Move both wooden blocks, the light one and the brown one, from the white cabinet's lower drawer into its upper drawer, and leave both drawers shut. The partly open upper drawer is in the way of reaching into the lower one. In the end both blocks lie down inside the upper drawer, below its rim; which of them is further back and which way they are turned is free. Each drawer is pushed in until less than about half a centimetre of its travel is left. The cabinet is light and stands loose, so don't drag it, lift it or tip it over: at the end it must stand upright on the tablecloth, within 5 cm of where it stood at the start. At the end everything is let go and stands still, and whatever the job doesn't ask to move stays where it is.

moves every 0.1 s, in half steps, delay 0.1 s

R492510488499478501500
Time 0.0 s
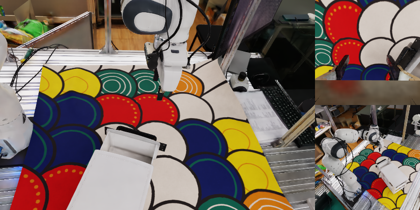C547 R519630385495600500514500401080e410526368

R486520475497456503500
R481526466496448504500
R482524465496446504500
R479524468496446504468
R481524466496444504468
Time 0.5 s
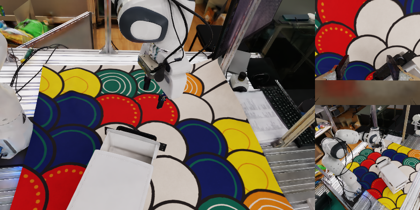C547 R515636378493600494554499416073e410525368

R479526465496444504482
R481524466497444503500
R481524466497444503500
R481524466494446502500
R483522472496454501500
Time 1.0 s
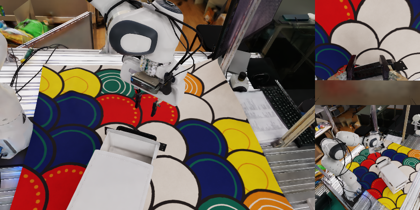C547 R510642369494599486590499456049e408525367

R484518476497460503500
R492508485499478501500
R499500496
hold
hold
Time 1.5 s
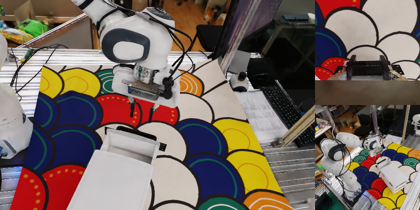C547 R507645365496598483597500477049e407525366

hold
R495522486497500500500
R490546471493500501500
R490544458
R493522456
R492498449493500501500
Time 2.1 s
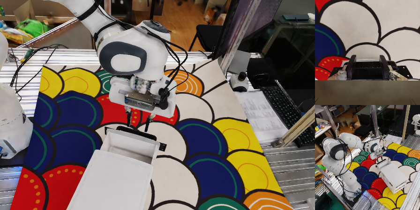C547 R505652360495598480597500477049e410525366

R485498441483500505500
R484502437474500507500
R485502435471500507500
R489502443473500505500
R492500451476500506500
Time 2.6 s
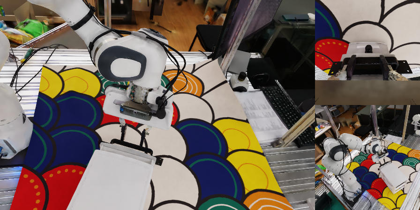C547 R502652344491592462597500477049e410526365

R494500463481500503500
R496500469487500503500
R498502483493500501500
R500502494
R506516516
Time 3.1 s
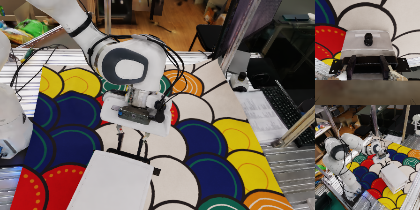C547 R500652337489587451597499477049e413526365

R509528535
R510544529
R504542507
R502536490
R503526495
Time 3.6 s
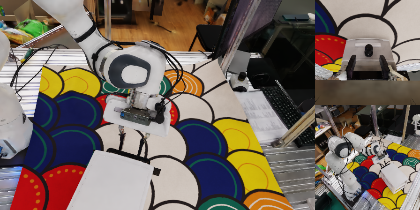C547 R501660341489586451597500477049e419527366

R501522499
R502518496
R500518494
R500516494
R500516494
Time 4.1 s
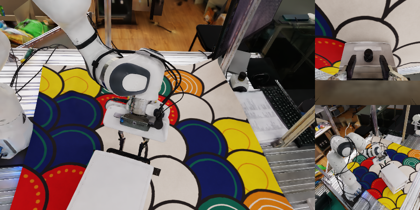C547 R501665341489586451597500477049e423529366

R500516494
R502514496
R501508499
hold
hold
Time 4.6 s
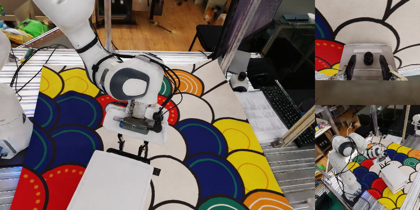C547 R501668340489586451597500477049e426529366

hold
R498512486
R496522474
R495528470
R494524476
R495518483
R495518483
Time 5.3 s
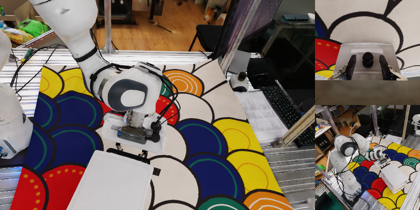C547 R500673334489586451597500477049e429531364

R498512491
R500504497
R501500501500500500472
R501500501501500501472
R499500501501500501485
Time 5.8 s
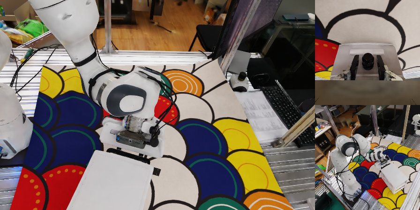C547 R500674332489587451597499477030e430531364

hold
hold
hold
R505500527503500500506
R511500554
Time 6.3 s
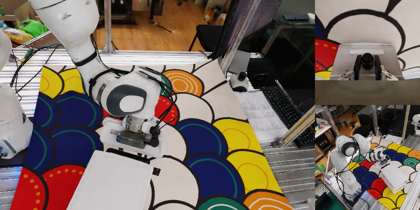C547 R500674333489587452597500477025e431531364

R517500573504500499500
R517500570
R516500563504502499500
R517500565
R517500568506502498500
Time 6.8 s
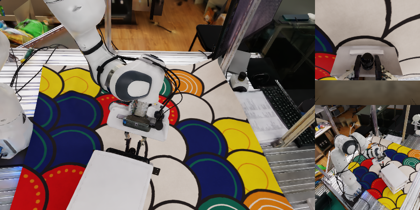C547 R503674350489589455597500477025e431532368

R519500566506502498500
R519500566509500498500
R519502563509500498500
R513502539
R512502532
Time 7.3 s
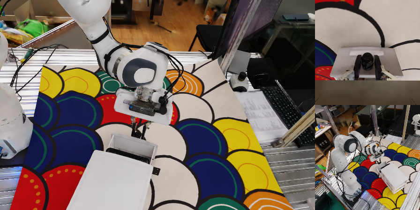C547 R507674367491591460597500477025e433533371

R512502532504500499500
R514500543
R511500528
R507502517501502499500
R507502517
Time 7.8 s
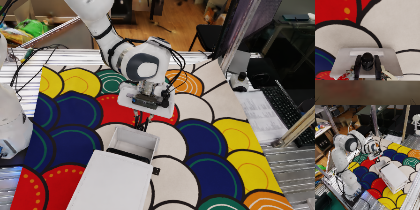C547 R509674374491592463597500477025e434533373

R507500520
R506500516
R505500512
R506500513
R506500516
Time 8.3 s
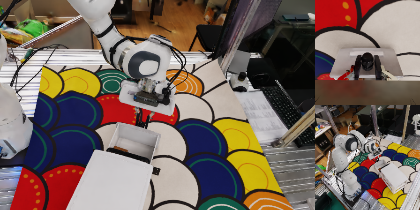C547 R510674378491593463597500477025e435534374

R506500513
R504500507
R504500504
R504500504501500499514
R504500504501500499514
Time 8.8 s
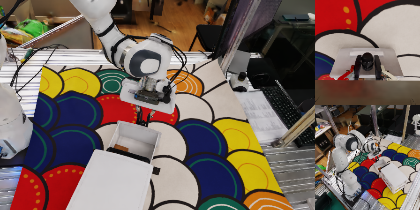C547 R510674380491593463597500476027e436534374

R503500503501500499508
hold
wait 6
R500472503
R500444506
R481420488496498501500
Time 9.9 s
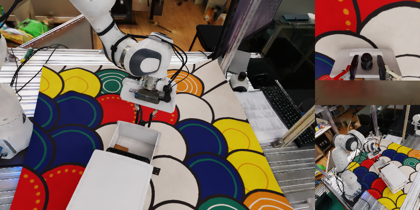C547 R511672380492593464597500476038e434533374

R462420467493500504500
R452460446491500502462
R460490439491500502462
R461510435491498502478
R480504462
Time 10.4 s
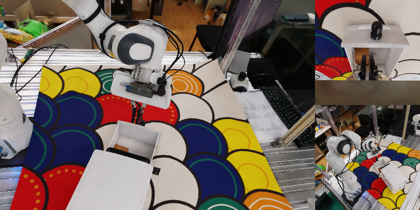C547 R502660369489590458597501477002e420528371

R478498463494500500500
R472502453493500501500
R460506434490500501500
R477500459
R482506465494498500500
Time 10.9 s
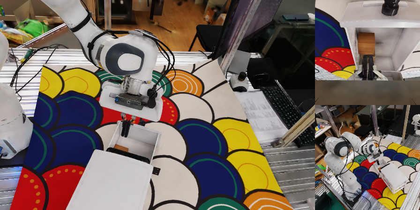C547 R495661357488588453597500476000e416527369

R482516452493500501500
R479520446491500502500
R486524451493498501500
R490528453492500499500
R490536458
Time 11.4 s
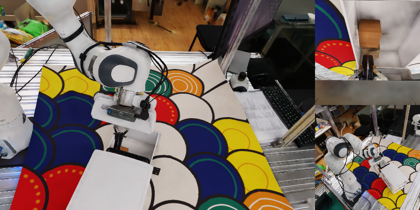C547 R490666346487585448597500477000e417527367

R497536476
R502524496
R503516497
R503512497500502500500
R501512499501506499500
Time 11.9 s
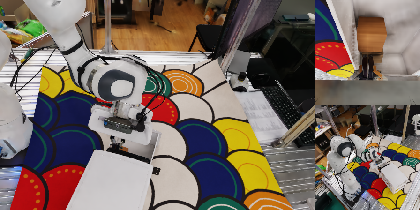C547 R489673341487584447597500476000e423529366

R500512506506518498500
R499510511509528498500
R498508513513532497500
R496508514513530494500
R493506517513530494500
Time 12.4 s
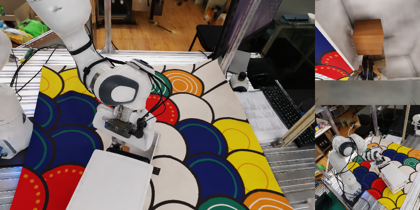C547 R489675343480588457590499456000e426529365

R493506519513532494500
R501500526510534494500
R507498529507534493500
R517498531507526493500
R524500530510518491500
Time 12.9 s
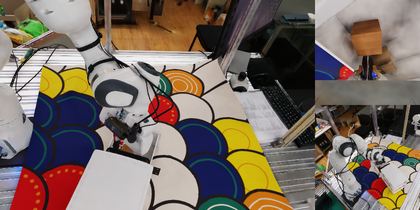C547 R489676349476593473572499431000e426529365

R527498524512514489500
R523496523512512489500
R515474514509504492500
R505452506507496493500
R505454509513490488500
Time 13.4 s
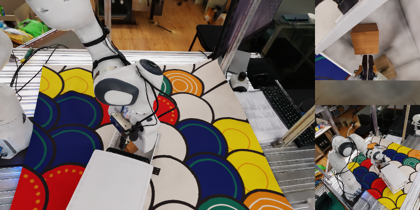C547 R495673354482597484566500425000e424529365

R510474515521484481500
R512494516519486483540
R508496509513490488540
R509490510511492488540
R506492510509494489536
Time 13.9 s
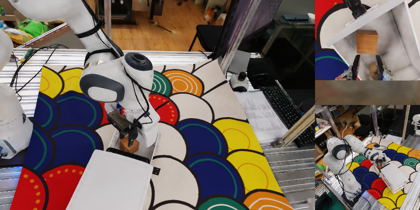C547 R498668357497600497573500432038e415526365

R500498506506496495522
R500500503503498500508
hold
hold
hold
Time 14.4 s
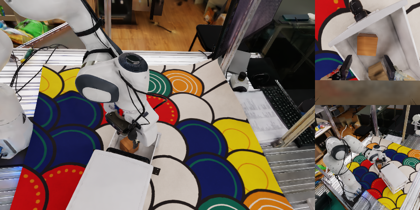C547 R498667358500600500575500434066e414526365

hold
hold
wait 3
R507518507500506500500
R512536513500514500500
R513546512499512499500
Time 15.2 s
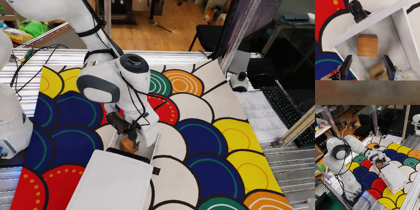C547 R499669359499600500573501431066e416527365

R509540508499508499500
R504532502
R503532503
R503520503
R503506503
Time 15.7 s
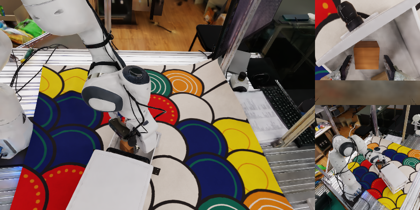C547 R500679360499600500569500428066e426530365

R501494501500500500472
R499496501500500500472
R499498501500500500485
R499498501500500500489
R499498501500500500489
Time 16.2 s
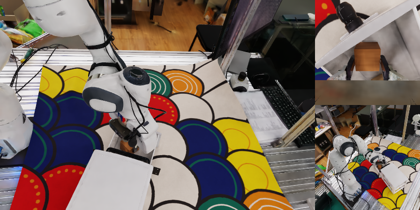C547 R500679360500600500569500428050e426530365

R500498500500500500489
R499470496500496500490
R498440494500494500490
R496420490499480501490
R492424488496468504490
R493428483496466504490
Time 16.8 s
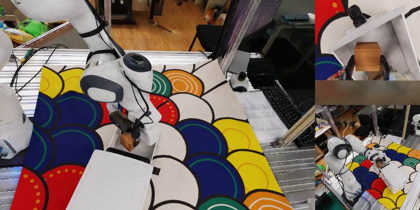C547 R500667359499600499577500436050e414526365

R494420478499466501490
R490406474503466500490
R488402471503464500490
R485400465503466500490
R484402461503470500490
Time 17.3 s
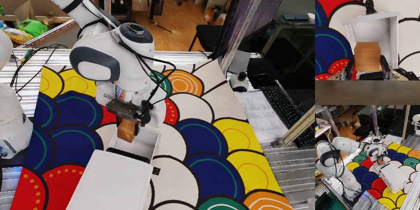C547 R498644353500600499593500464050e395525364

R480424448503480500490
R479444441501488501490
R477470435
R478476436
R486486457
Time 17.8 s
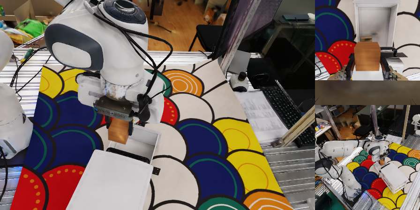C547 R492628339500600500597500477050e382526363

R486492454
R485498444
R479496428
R480498432
R482502441
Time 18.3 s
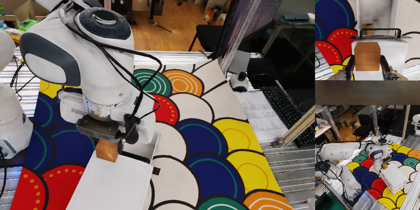C547 R487626324500600500597500477050e380527362

R484504442
R491504460
R496508471
R496512474
R493514468
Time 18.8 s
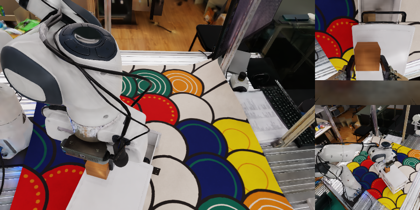C547 R484627313499600500597501477050e381527361

R496510474
R500506484
R502510490
R502514493
R502518496
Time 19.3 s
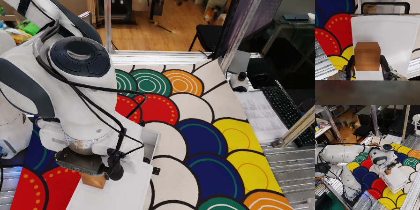C547 R482629309499600500597501477050e382526360

R503516497
R503512497
R502506496
R502504496
R502502496500500497518
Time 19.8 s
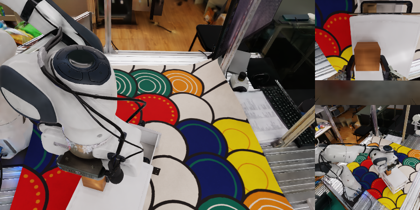C547 R483632309499600500597501477050e384526360

R501502499499500499518
R500502500500500500512
hold
hold
hold
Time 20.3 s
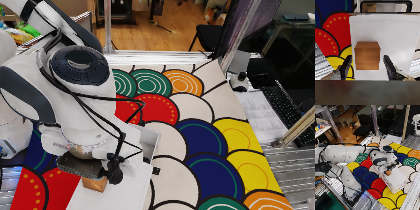C547 R483632309500600500597500477067e383526360

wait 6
R503470513
R506440524497500500500
R510450550491500502500
R509488564487500503500
R513518572484500503500
R509508540492500499500
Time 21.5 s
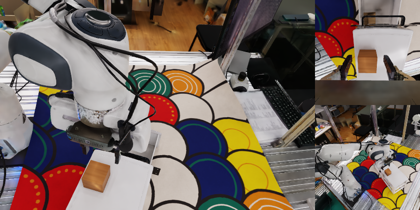C547 R485625320498600494597501477067e379527362

R506506537490500501460
R507516547489502502460
R514524573483500505460
R510516542490500501467
R508526525489500502480
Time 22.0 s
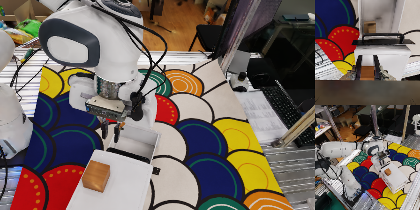C547 R488629334495598483597501477011e380527365

R507542529486500502500
R513560550481500503500
R508536530487500501500
R505536512487500501500
R504550510483500502500
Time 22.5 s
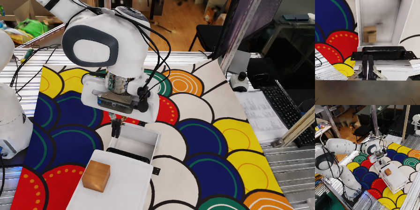C547 R490638342493596472597500477000e388525366

R506574524479498503500
R506546513487500501500
R502536490486500499500
R497546476479498500500
R494566484474496501500
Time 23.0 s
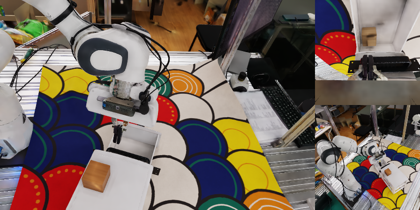C547 R490651343491590458597499477000e400525367

R497564479474498501500
R495550461472500501500
R498538470479500503500
R497532476478500506500
R495520467471502510500
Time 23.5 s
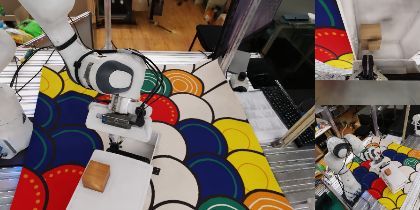C547 R488665336489578439598497479000e418527366

R492526464470504511500
R496530469477504510500
R498518470484502506500
R495516473489500502500
R493514477
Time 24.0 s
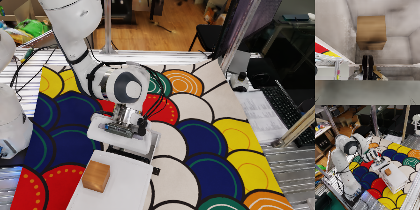C547 R487671328481563424597500476000e433532365

R496514480
R497514487
R499516493
R500510497
R500504500
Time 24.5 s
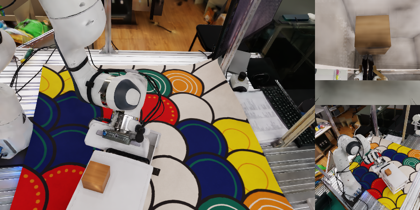C547 R486674324481561423597500476000e436534364

R502500511507498499500
R504502523513498497500
R504502531517502495500
R501504534520502496500
R502506536527504495500
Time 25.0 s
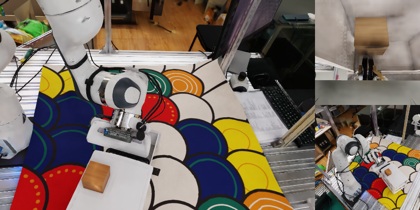C547 R488675329483568428597499476000e433533364

R501504534533506492500
R501502531533510492500
R499504533532512491500
R498504534525520492500
R497502530516528491500
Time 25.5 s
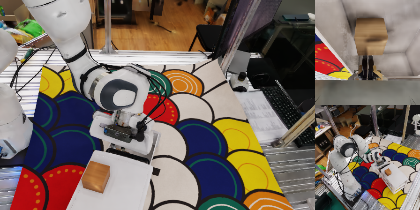C547 R489676337484585450594498467000e427530363

R500500530510530491500
R501500531508530491500
R501500531506532492500
R507498532508532491500
R517498531512524489500
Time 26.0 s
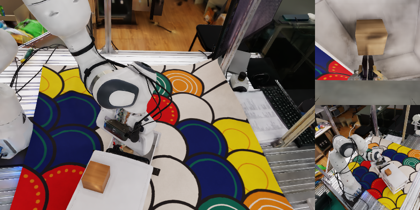C547 R489676344479591463580494441000e426530363

R521500530513518488500
R520496522513512488500
R519492518513508488500
R512472511512504489500
R504456504510500494500
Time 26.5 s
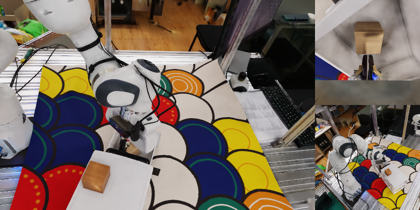C547 R495675350484596476571494430000e424529364

R508460509519498488500
R516476515528498483500
R515494511526498485540
R508496506518498490540
R511494509513498491540
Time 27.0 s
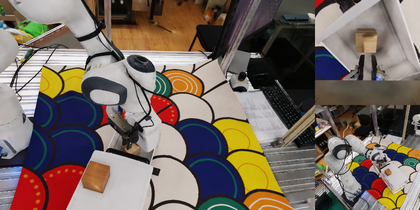C547 R499668352495600493571498430021e416527364

R508494509513498491536
R503496503509500495522
R499498501503500497509
hold
hold
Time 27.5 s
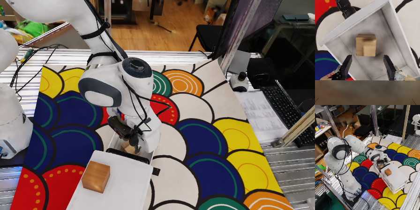C547 R500667354500600500571500430067e416527365

hold
hold
hold
hold
hold
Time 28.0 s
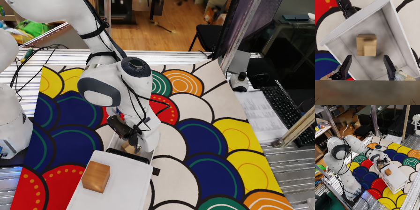C547 R500667354500600500571500430067e416527364

hold
R502518506499504501507
R508538512499510501507
R509548513499508501500
R511542509499504501500
R505532503
R504532502
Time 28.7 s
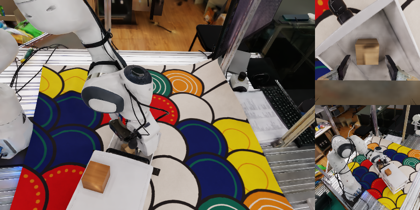C547 R501676355499600499568500427074e424529363

R503522500
R503508500
R504498502500502500465
R501498501500502500465
R500500500500500500479
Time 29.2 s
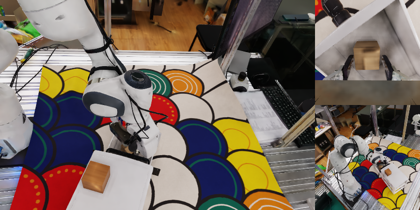C547 R501679356499600499567500426055e427530362

R500500500500500500489
R500500500500500500489
R500500500500500500489
R499470499500496500490
R499440496500494500490
R496418493500480503490
R495426491498468504490
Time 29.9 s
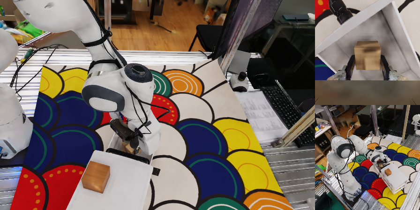C547 R501671355499600498571499430050e420528364

R499430487500466503490
R502424485500464500490
R505408482503464500490
R507402483504464499490
R510400475506466500490
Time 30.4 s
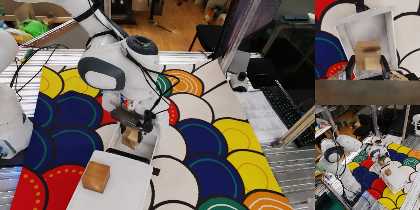C547 R502650351500600497590499457050e403525367

R508402469503468500490
R506424452501478501490
R504442441500488500490
R501468429
R500474431
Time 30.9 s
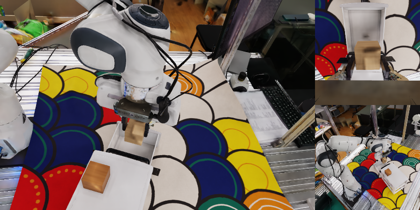C547 R503629339501600499597499476050e394525366

R500486455
R503494452
R502498442
R500496425
R500498425
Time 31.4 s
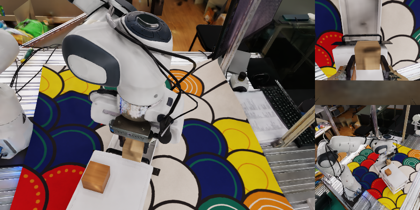C547 R503626324501600499597499477050e396525364

R500502433
R499506439
R501504459
R503506470
R503510473
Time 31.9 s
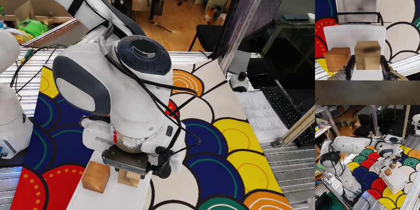C547 R503627310500600499597500477050e401525361

R501512467
R502510472
R504506483
R504510489
R503514495
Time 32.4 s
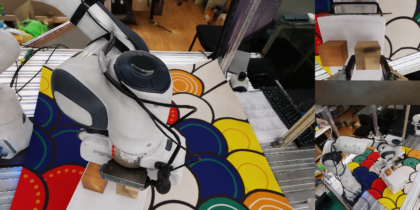C547 R502629304500600499597500477050e404525360

R503516497
R501516499
R501514499
R501508499
hold
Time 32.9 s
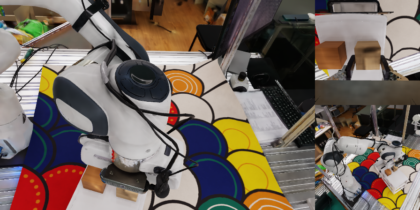C547 R502632304500600499597500477050e406525359

R501500499500500500518
R501500499500500500518
R501500499500500500512
hold
hold
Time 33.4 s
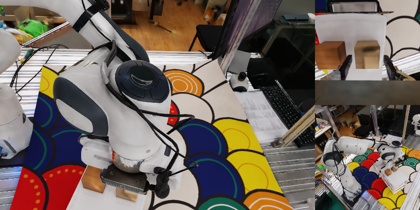C547 R502632304500600499597500477067e405525359

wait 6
R503470516
R505440530499498501500
R506450573496500501500
R504488604494500502500
R504526619494500502500
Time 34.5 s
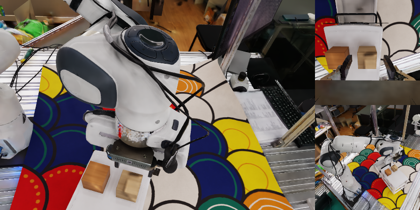C547 R504624314499600498597500478067e401525362

R508524611494502500500
R505528599494502500500
R504542601494500500500
R507556598493500501500
R507558595494500500500
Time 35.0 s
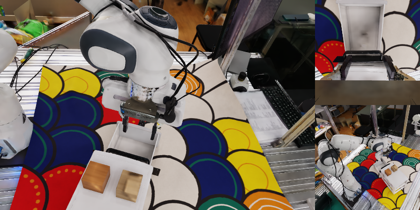C547 R506633343498600494597501478067e399525366

R510560593494502500500
R507560593494502500500
R509564588494500500500
R511568584494500500500
R510574574494500500500
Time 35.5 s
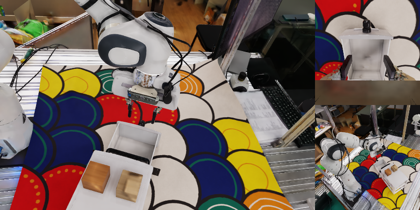C547 R508649368497599490597500478067e409525368

R511574570494500500500
R510574545
R506574519
R500562484496500498500
R496548471494500500500
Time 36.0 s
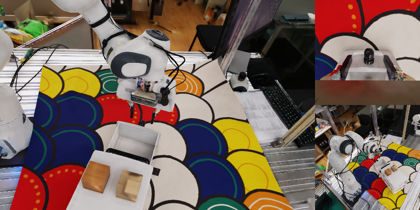C547 R510669380497599487597501478067e425529369

R491522457493500501500
R490506453493500501500
R485498435486500502500
R481498421479500503500
R478500412476500503500
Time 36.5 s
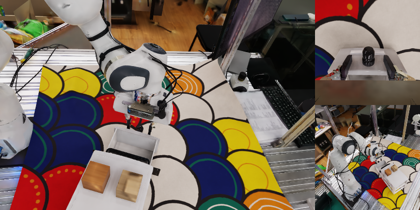C547 R507674368494598479597501477067e429531367

R480500414477500504500
R478500412477500504500
R480500414474500504500
R480502414471500504500
R480502414470500505500
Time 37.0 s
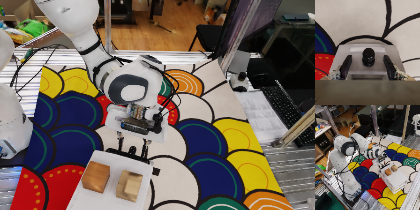C547 R502674345490590459597500477067e429531365

R486500430477500504500
R489500446484500503500
R492500461493500501500
R494500466
R498500483
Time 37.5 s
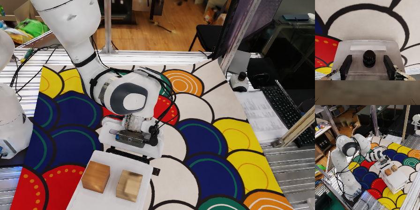C547 R498674330487583446597500477067e431532363

R499500493
R503484524513498497500
R510468550526498493500
R508442563536514487500
R499432559536528487500
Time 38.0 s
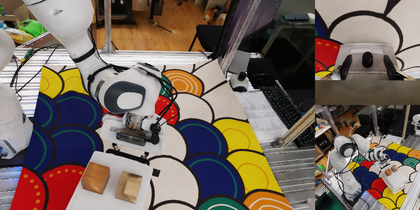C547 R500670335490590457597499475067e425530363

R494428548533542486500
R491426538528550486500
R488430529523554487500
R487436525521556487500
R485448513515558490500
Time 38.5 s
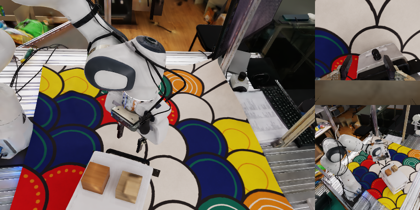C547 R500651346492599487576497436067e406525365

R487456506512558489500
R486466496506558492500
R486470494505560493500
R485474489502560496500
R485474489502560496500
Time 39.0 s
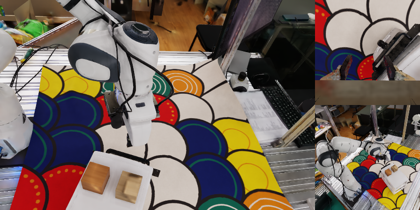C547 R497641345497600498529499404067e394525366

R484476488500560494500
R484476488500560494500
R486498491500544497500
R492516494500528500500
R499518499500512500500
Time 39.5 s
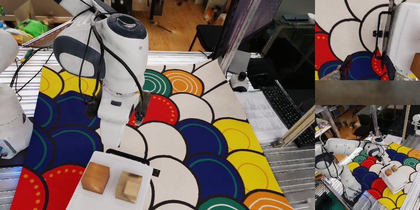C547 R494637342500600500480500402067e388525368

R501506499
hold
hold
hold
hold
hold
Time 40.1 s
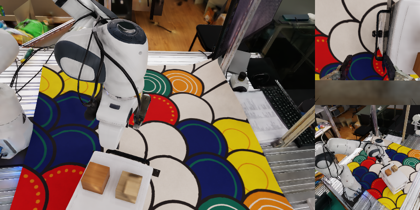C547 R494638342500600500477500403067e390525368

hold
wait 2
R499520499
R500540494500502500500
R503552495
R505548493
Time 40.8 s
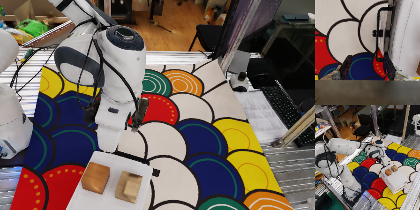C547 R494643342499600500477500403067e392525368

R504538496
R502538496
R505528506
R506518516
R513504539
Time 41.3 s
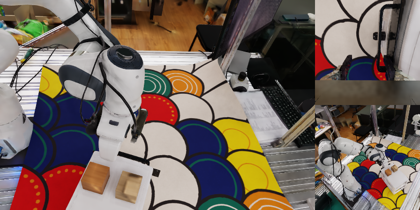C547 R494652342499600500477500403067e399525366

R517502555
R520502571
R521502572
R520502573
R521502572
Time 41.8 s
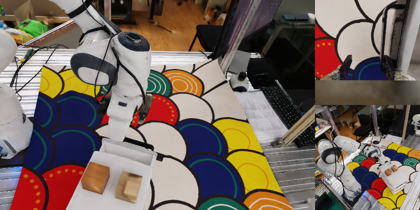C547 R498653358500600500477500403067e400525368

R520502568
R519502563
R514500546
R509496532
R502476509
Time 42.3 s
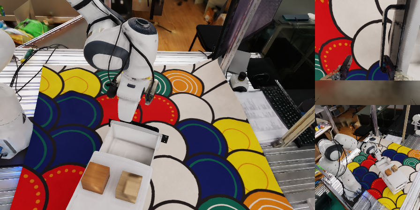C547 R501652373500600500477500403067e402525369

R497456497
R490430485500498500500
R483422478500494500500
R474432443500468497500
R466444410502442496500
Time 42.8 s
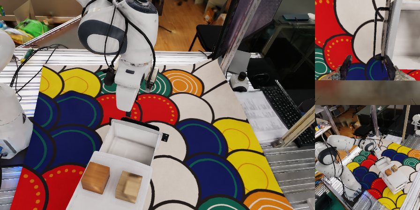C547 R499638370501600499484499401067e391525370

R459456387503432495500
R460456391503430495500
R466462399502428496500
R469468399500428497500
R476478401500428500500
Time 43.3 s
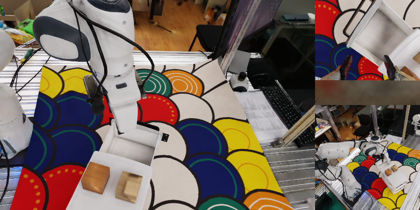C547 R490626343505600502547500412067e375528365

R479482404497428503500
R483490408496428504507
R486494408496428504507
R491496420496440504500
R491496430496450504500
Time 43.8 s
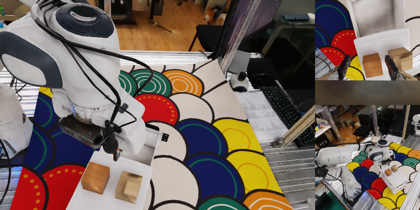C547 R484623319502600501592499460073e374529359

R496498466497472503500
R501500489
hold
hold
hold
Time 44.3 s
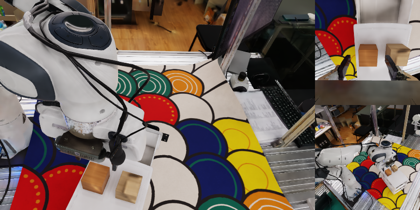C547 R483622313500600500597500477073e376528356

hold
R497516484
R492534470500502500500
R495544473
R498540489
R503534500
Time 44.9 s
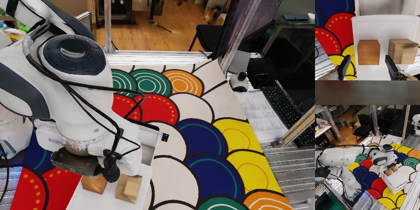C547 R482628308500600500597500475073e378528356

R501534499
R501522499
R503506500
R503496500500500500465
R500498500500500500465
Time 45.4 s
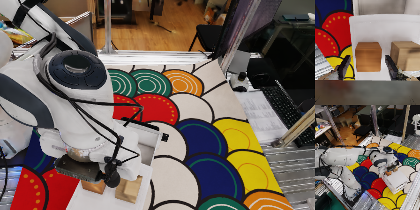C547 R482634308500600500597500475067e381527355

R500500500500500500479
R501500501500500500490
R501500501500500500489
R500500500500500500489
R508480515
R514460531
R525464553
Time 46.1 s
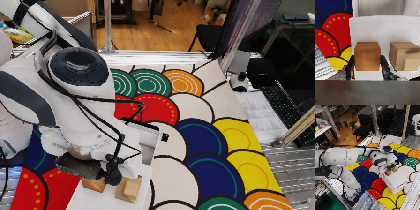C547 R483631310500600500597500476050e381527355

R530486561
R534504566
R536502564
R534498563
R529500554
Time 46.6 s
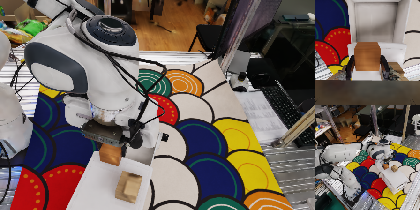C547 R491628326500600500597500476050e382527356

R524508551
R520514549
R512530532
R505542512
R502556496
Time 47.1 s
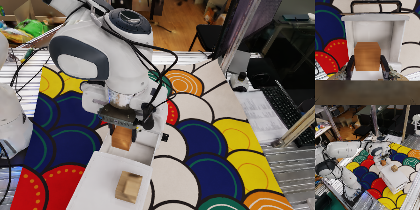C547 R496632337500600499597500476050e386526357

R501562499
R504564502
R503558503
R504542502
R501532499
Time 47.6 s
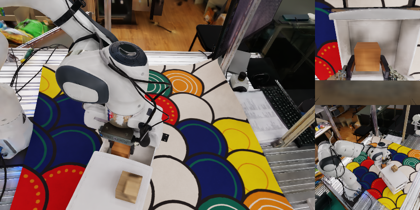C547 R495647337500600499597500475050e395525357

R500528494
R499526493
R502522496
R501514499
R500510494
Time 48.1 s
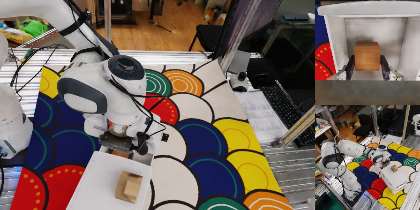C547 R495654335500600499597500475050e400525358

R499508490
R498508489
R498508489
R499506493
R500504494
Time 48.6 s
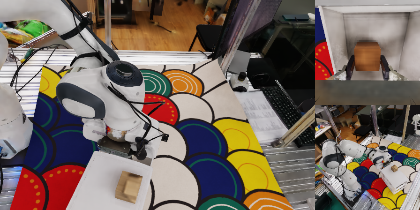C547 R495655333500600499597500475050e402525357

hold
R501502501501498499514
R501502501501498499511
R500502500500500500507
hold
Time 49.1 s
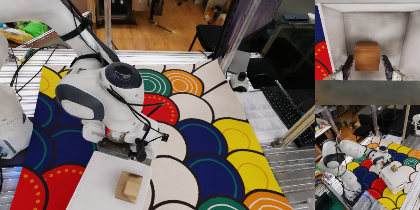C547 R495656333500600500597500476060e401525357

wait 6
R502468506
R504438510
R501408513
R499406508
R506406498
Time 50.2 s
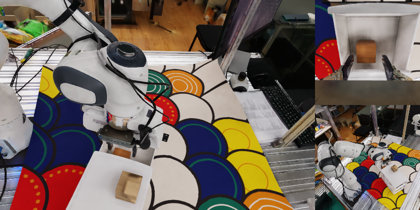C547 R496643334501600499597499476060e393525357

R511400488
R511426464501500501514
R510456448501500501514
R512480444501500501507
R513486446
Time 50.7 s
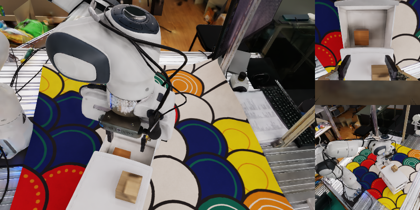C547 R499624326500600499597499475073e388526357

R513490451
R509500452
R509500465
R507498478
R504500483
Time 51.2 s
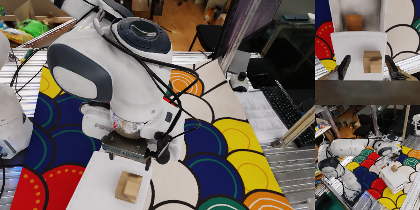C547 R502623314500600499597500476073e394525356

R502500485
R505498485
R504498486
R502500487
R502500487
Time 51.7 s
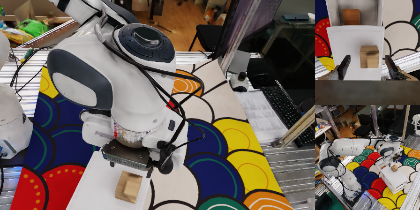C547 R502622309500600499597500476073e397525356

R505500488
R502500493
hold
hold
hold
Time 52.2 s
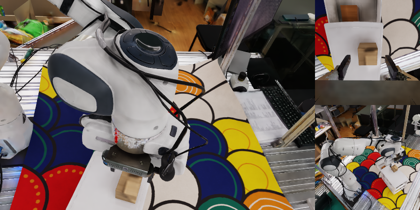C547 R503622307500600499597500476073e399525355

hold
R496516490503498500500
R493532477
R496544477
R502540490
R504534502
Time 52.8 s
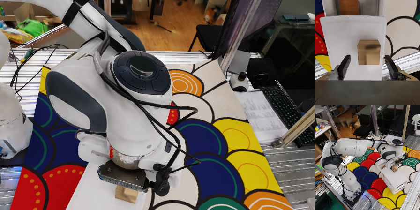C547 R502629304499600500597501476073e401525355

R503532500
R501520499
R503508500
R503498500500498497465
R501500501501498499465
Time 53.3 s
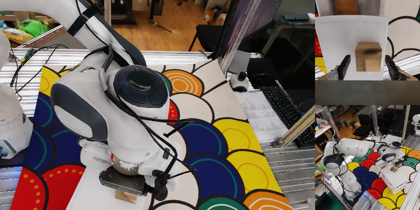C547 R502634304500600500597500477067e404526355

R500500500500500500479
R500502500500500500490
R500502500500500500490
R500502500500500500490
R499480517
R498460534
R495464558
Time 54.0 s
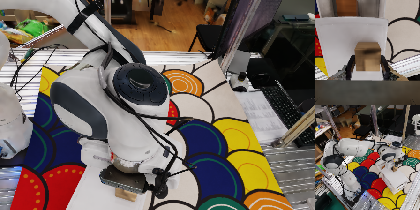C547 R502632306500600501597500477050e403526355

R489486566
R489506569
R493498568
R493492568
R489494569
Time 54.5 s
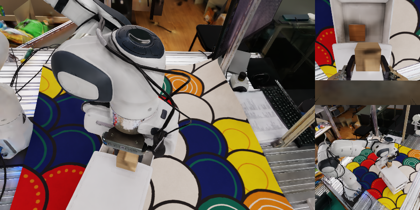C547 R500629323500600501597500477050e393525356

R490496567
R492496566
R493496562
R498500561
R499504559
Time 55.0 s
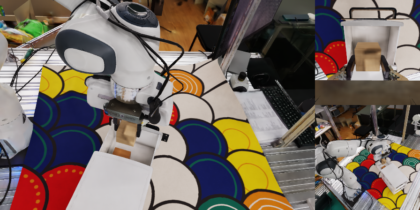C547 R498629341500600500597500477050e387526357

R500522540
R502536517
R503550497
R504554499
R506558500
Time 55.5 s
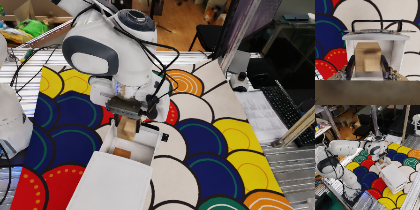C547 R498637348500600500597500477050e390526358

R506554500
R504542499
R503530500
R503524500
R504524502
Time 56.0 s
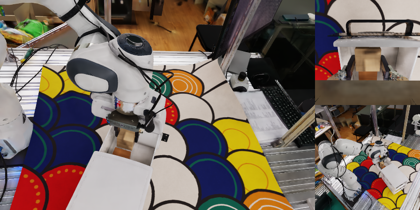C547 R498649348500600500597500477050e397525359

R504520499
R504512499
R503508500
R503512500
R503514500
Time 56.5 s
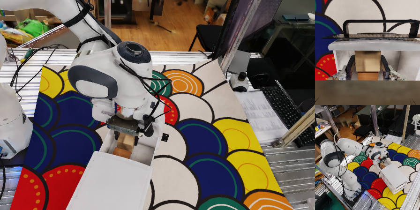C547 R498653348500600500597500477050e401525359

R504514499
R504508502
R503504500
hold
R504498499500502500514
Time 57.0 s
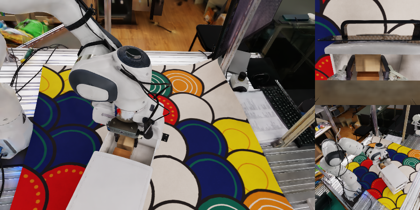C547 R498656348500600500597500477050e403525359

R503498500500502500511
R503498500500500500507
hold
hold
hold
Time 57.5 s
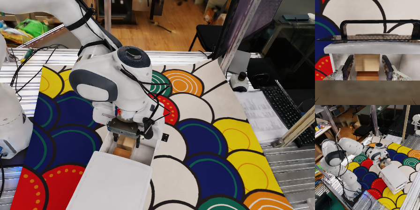C547 R498656348500600500597500477060e402525359

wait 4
R500468500
R500434500
R505406514
R510408529
R520454552496502501500
R526490562
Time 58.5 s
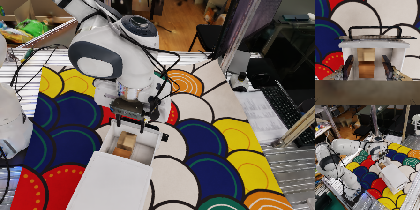C547 R501638352500600500597500476060e393525359

R525512561496500501500
R528514556494500500488
R528514556494500500488
R524520551496500501494
R517538531
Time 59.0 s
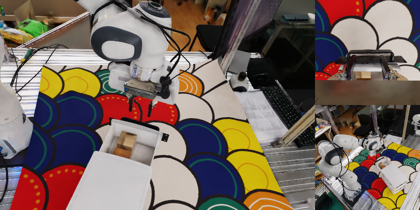C547 R507641368499600496597500477049e401525362

R510554515
R501554492499500499500
R496540477496500498500
R492512461494500500500
R491502457493500501500
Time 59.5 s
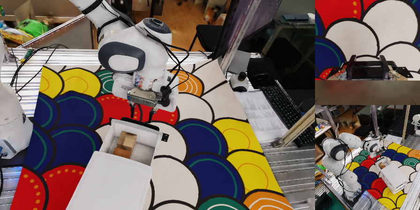C547 R508652368498600494597501476049e410525365

R486498445490500501500
R481498431487500501500
R478498424486500502500
R480498429486500502500
R488498457490500501500
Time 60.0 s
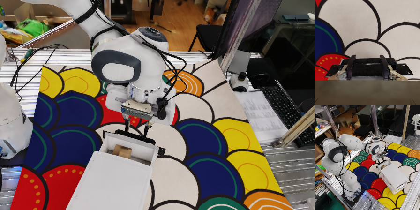C547 R504652353496599484597500476049e408525363

R489498464493500501500
R489498464493500501500
R488498457491500502500
R491498468493500501500
R493498477
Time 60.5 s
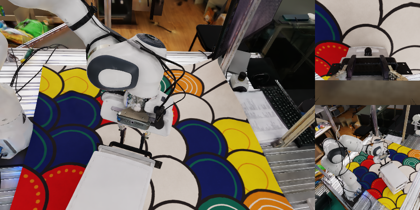C547 R502652343494597477597501476049e407525362

R494498478
R494498478497500500500
R495498486
R495500488
R494500484
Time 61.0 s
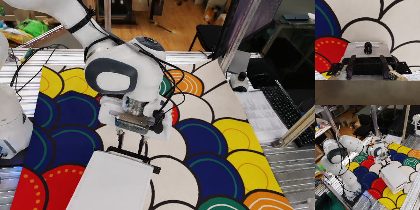C547 R501652339493597476597501476049e407525362

R494498481
R495498488
R496498496
R497500497
hold
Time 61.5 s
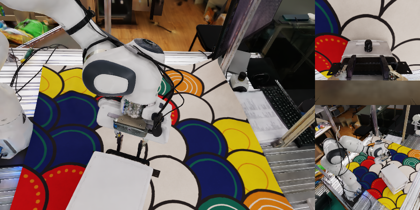C547 R500652336493597476597501476049e406525361

hold
hold
hold
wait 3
R506476524
R511452546
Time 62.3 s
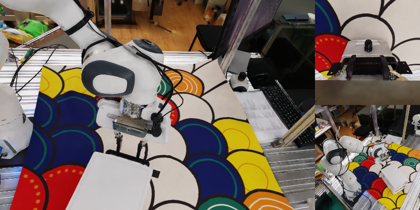C547 R500651336494597475597500476049e405525361

R516422569
R517416570
R514430557500502500531
R510446547500502500531
R504476526501500501518
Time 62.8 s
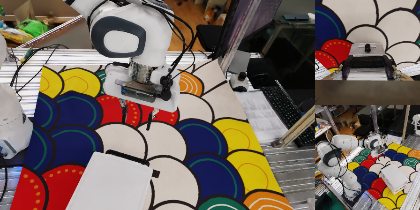C547 R504634351495597475597499476069e398525362

R502492511
hold
R503502503
R504502504
R503500503
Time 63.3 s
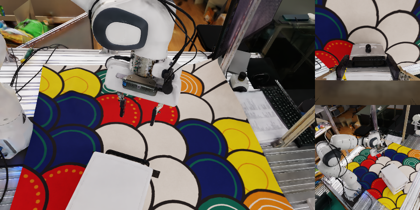C547 R504632353494597475597500476079e397525362

hold
hold
hold
hold
hold
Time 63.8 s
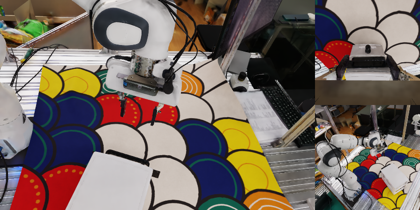C547 R504632353494597475597500476079e397525362

hold
hold
hold
hold
hold
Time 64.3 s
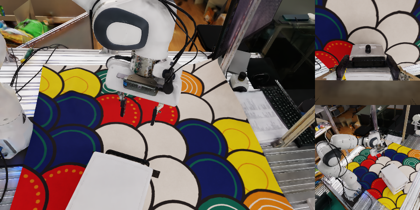C547 R504632353494597475597500476079e397525362

hold
hold
hold
hold
hold
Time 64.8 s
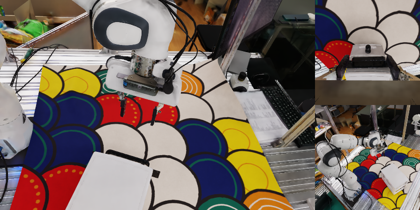C547 R504631353494597475597500476079e397525362

done
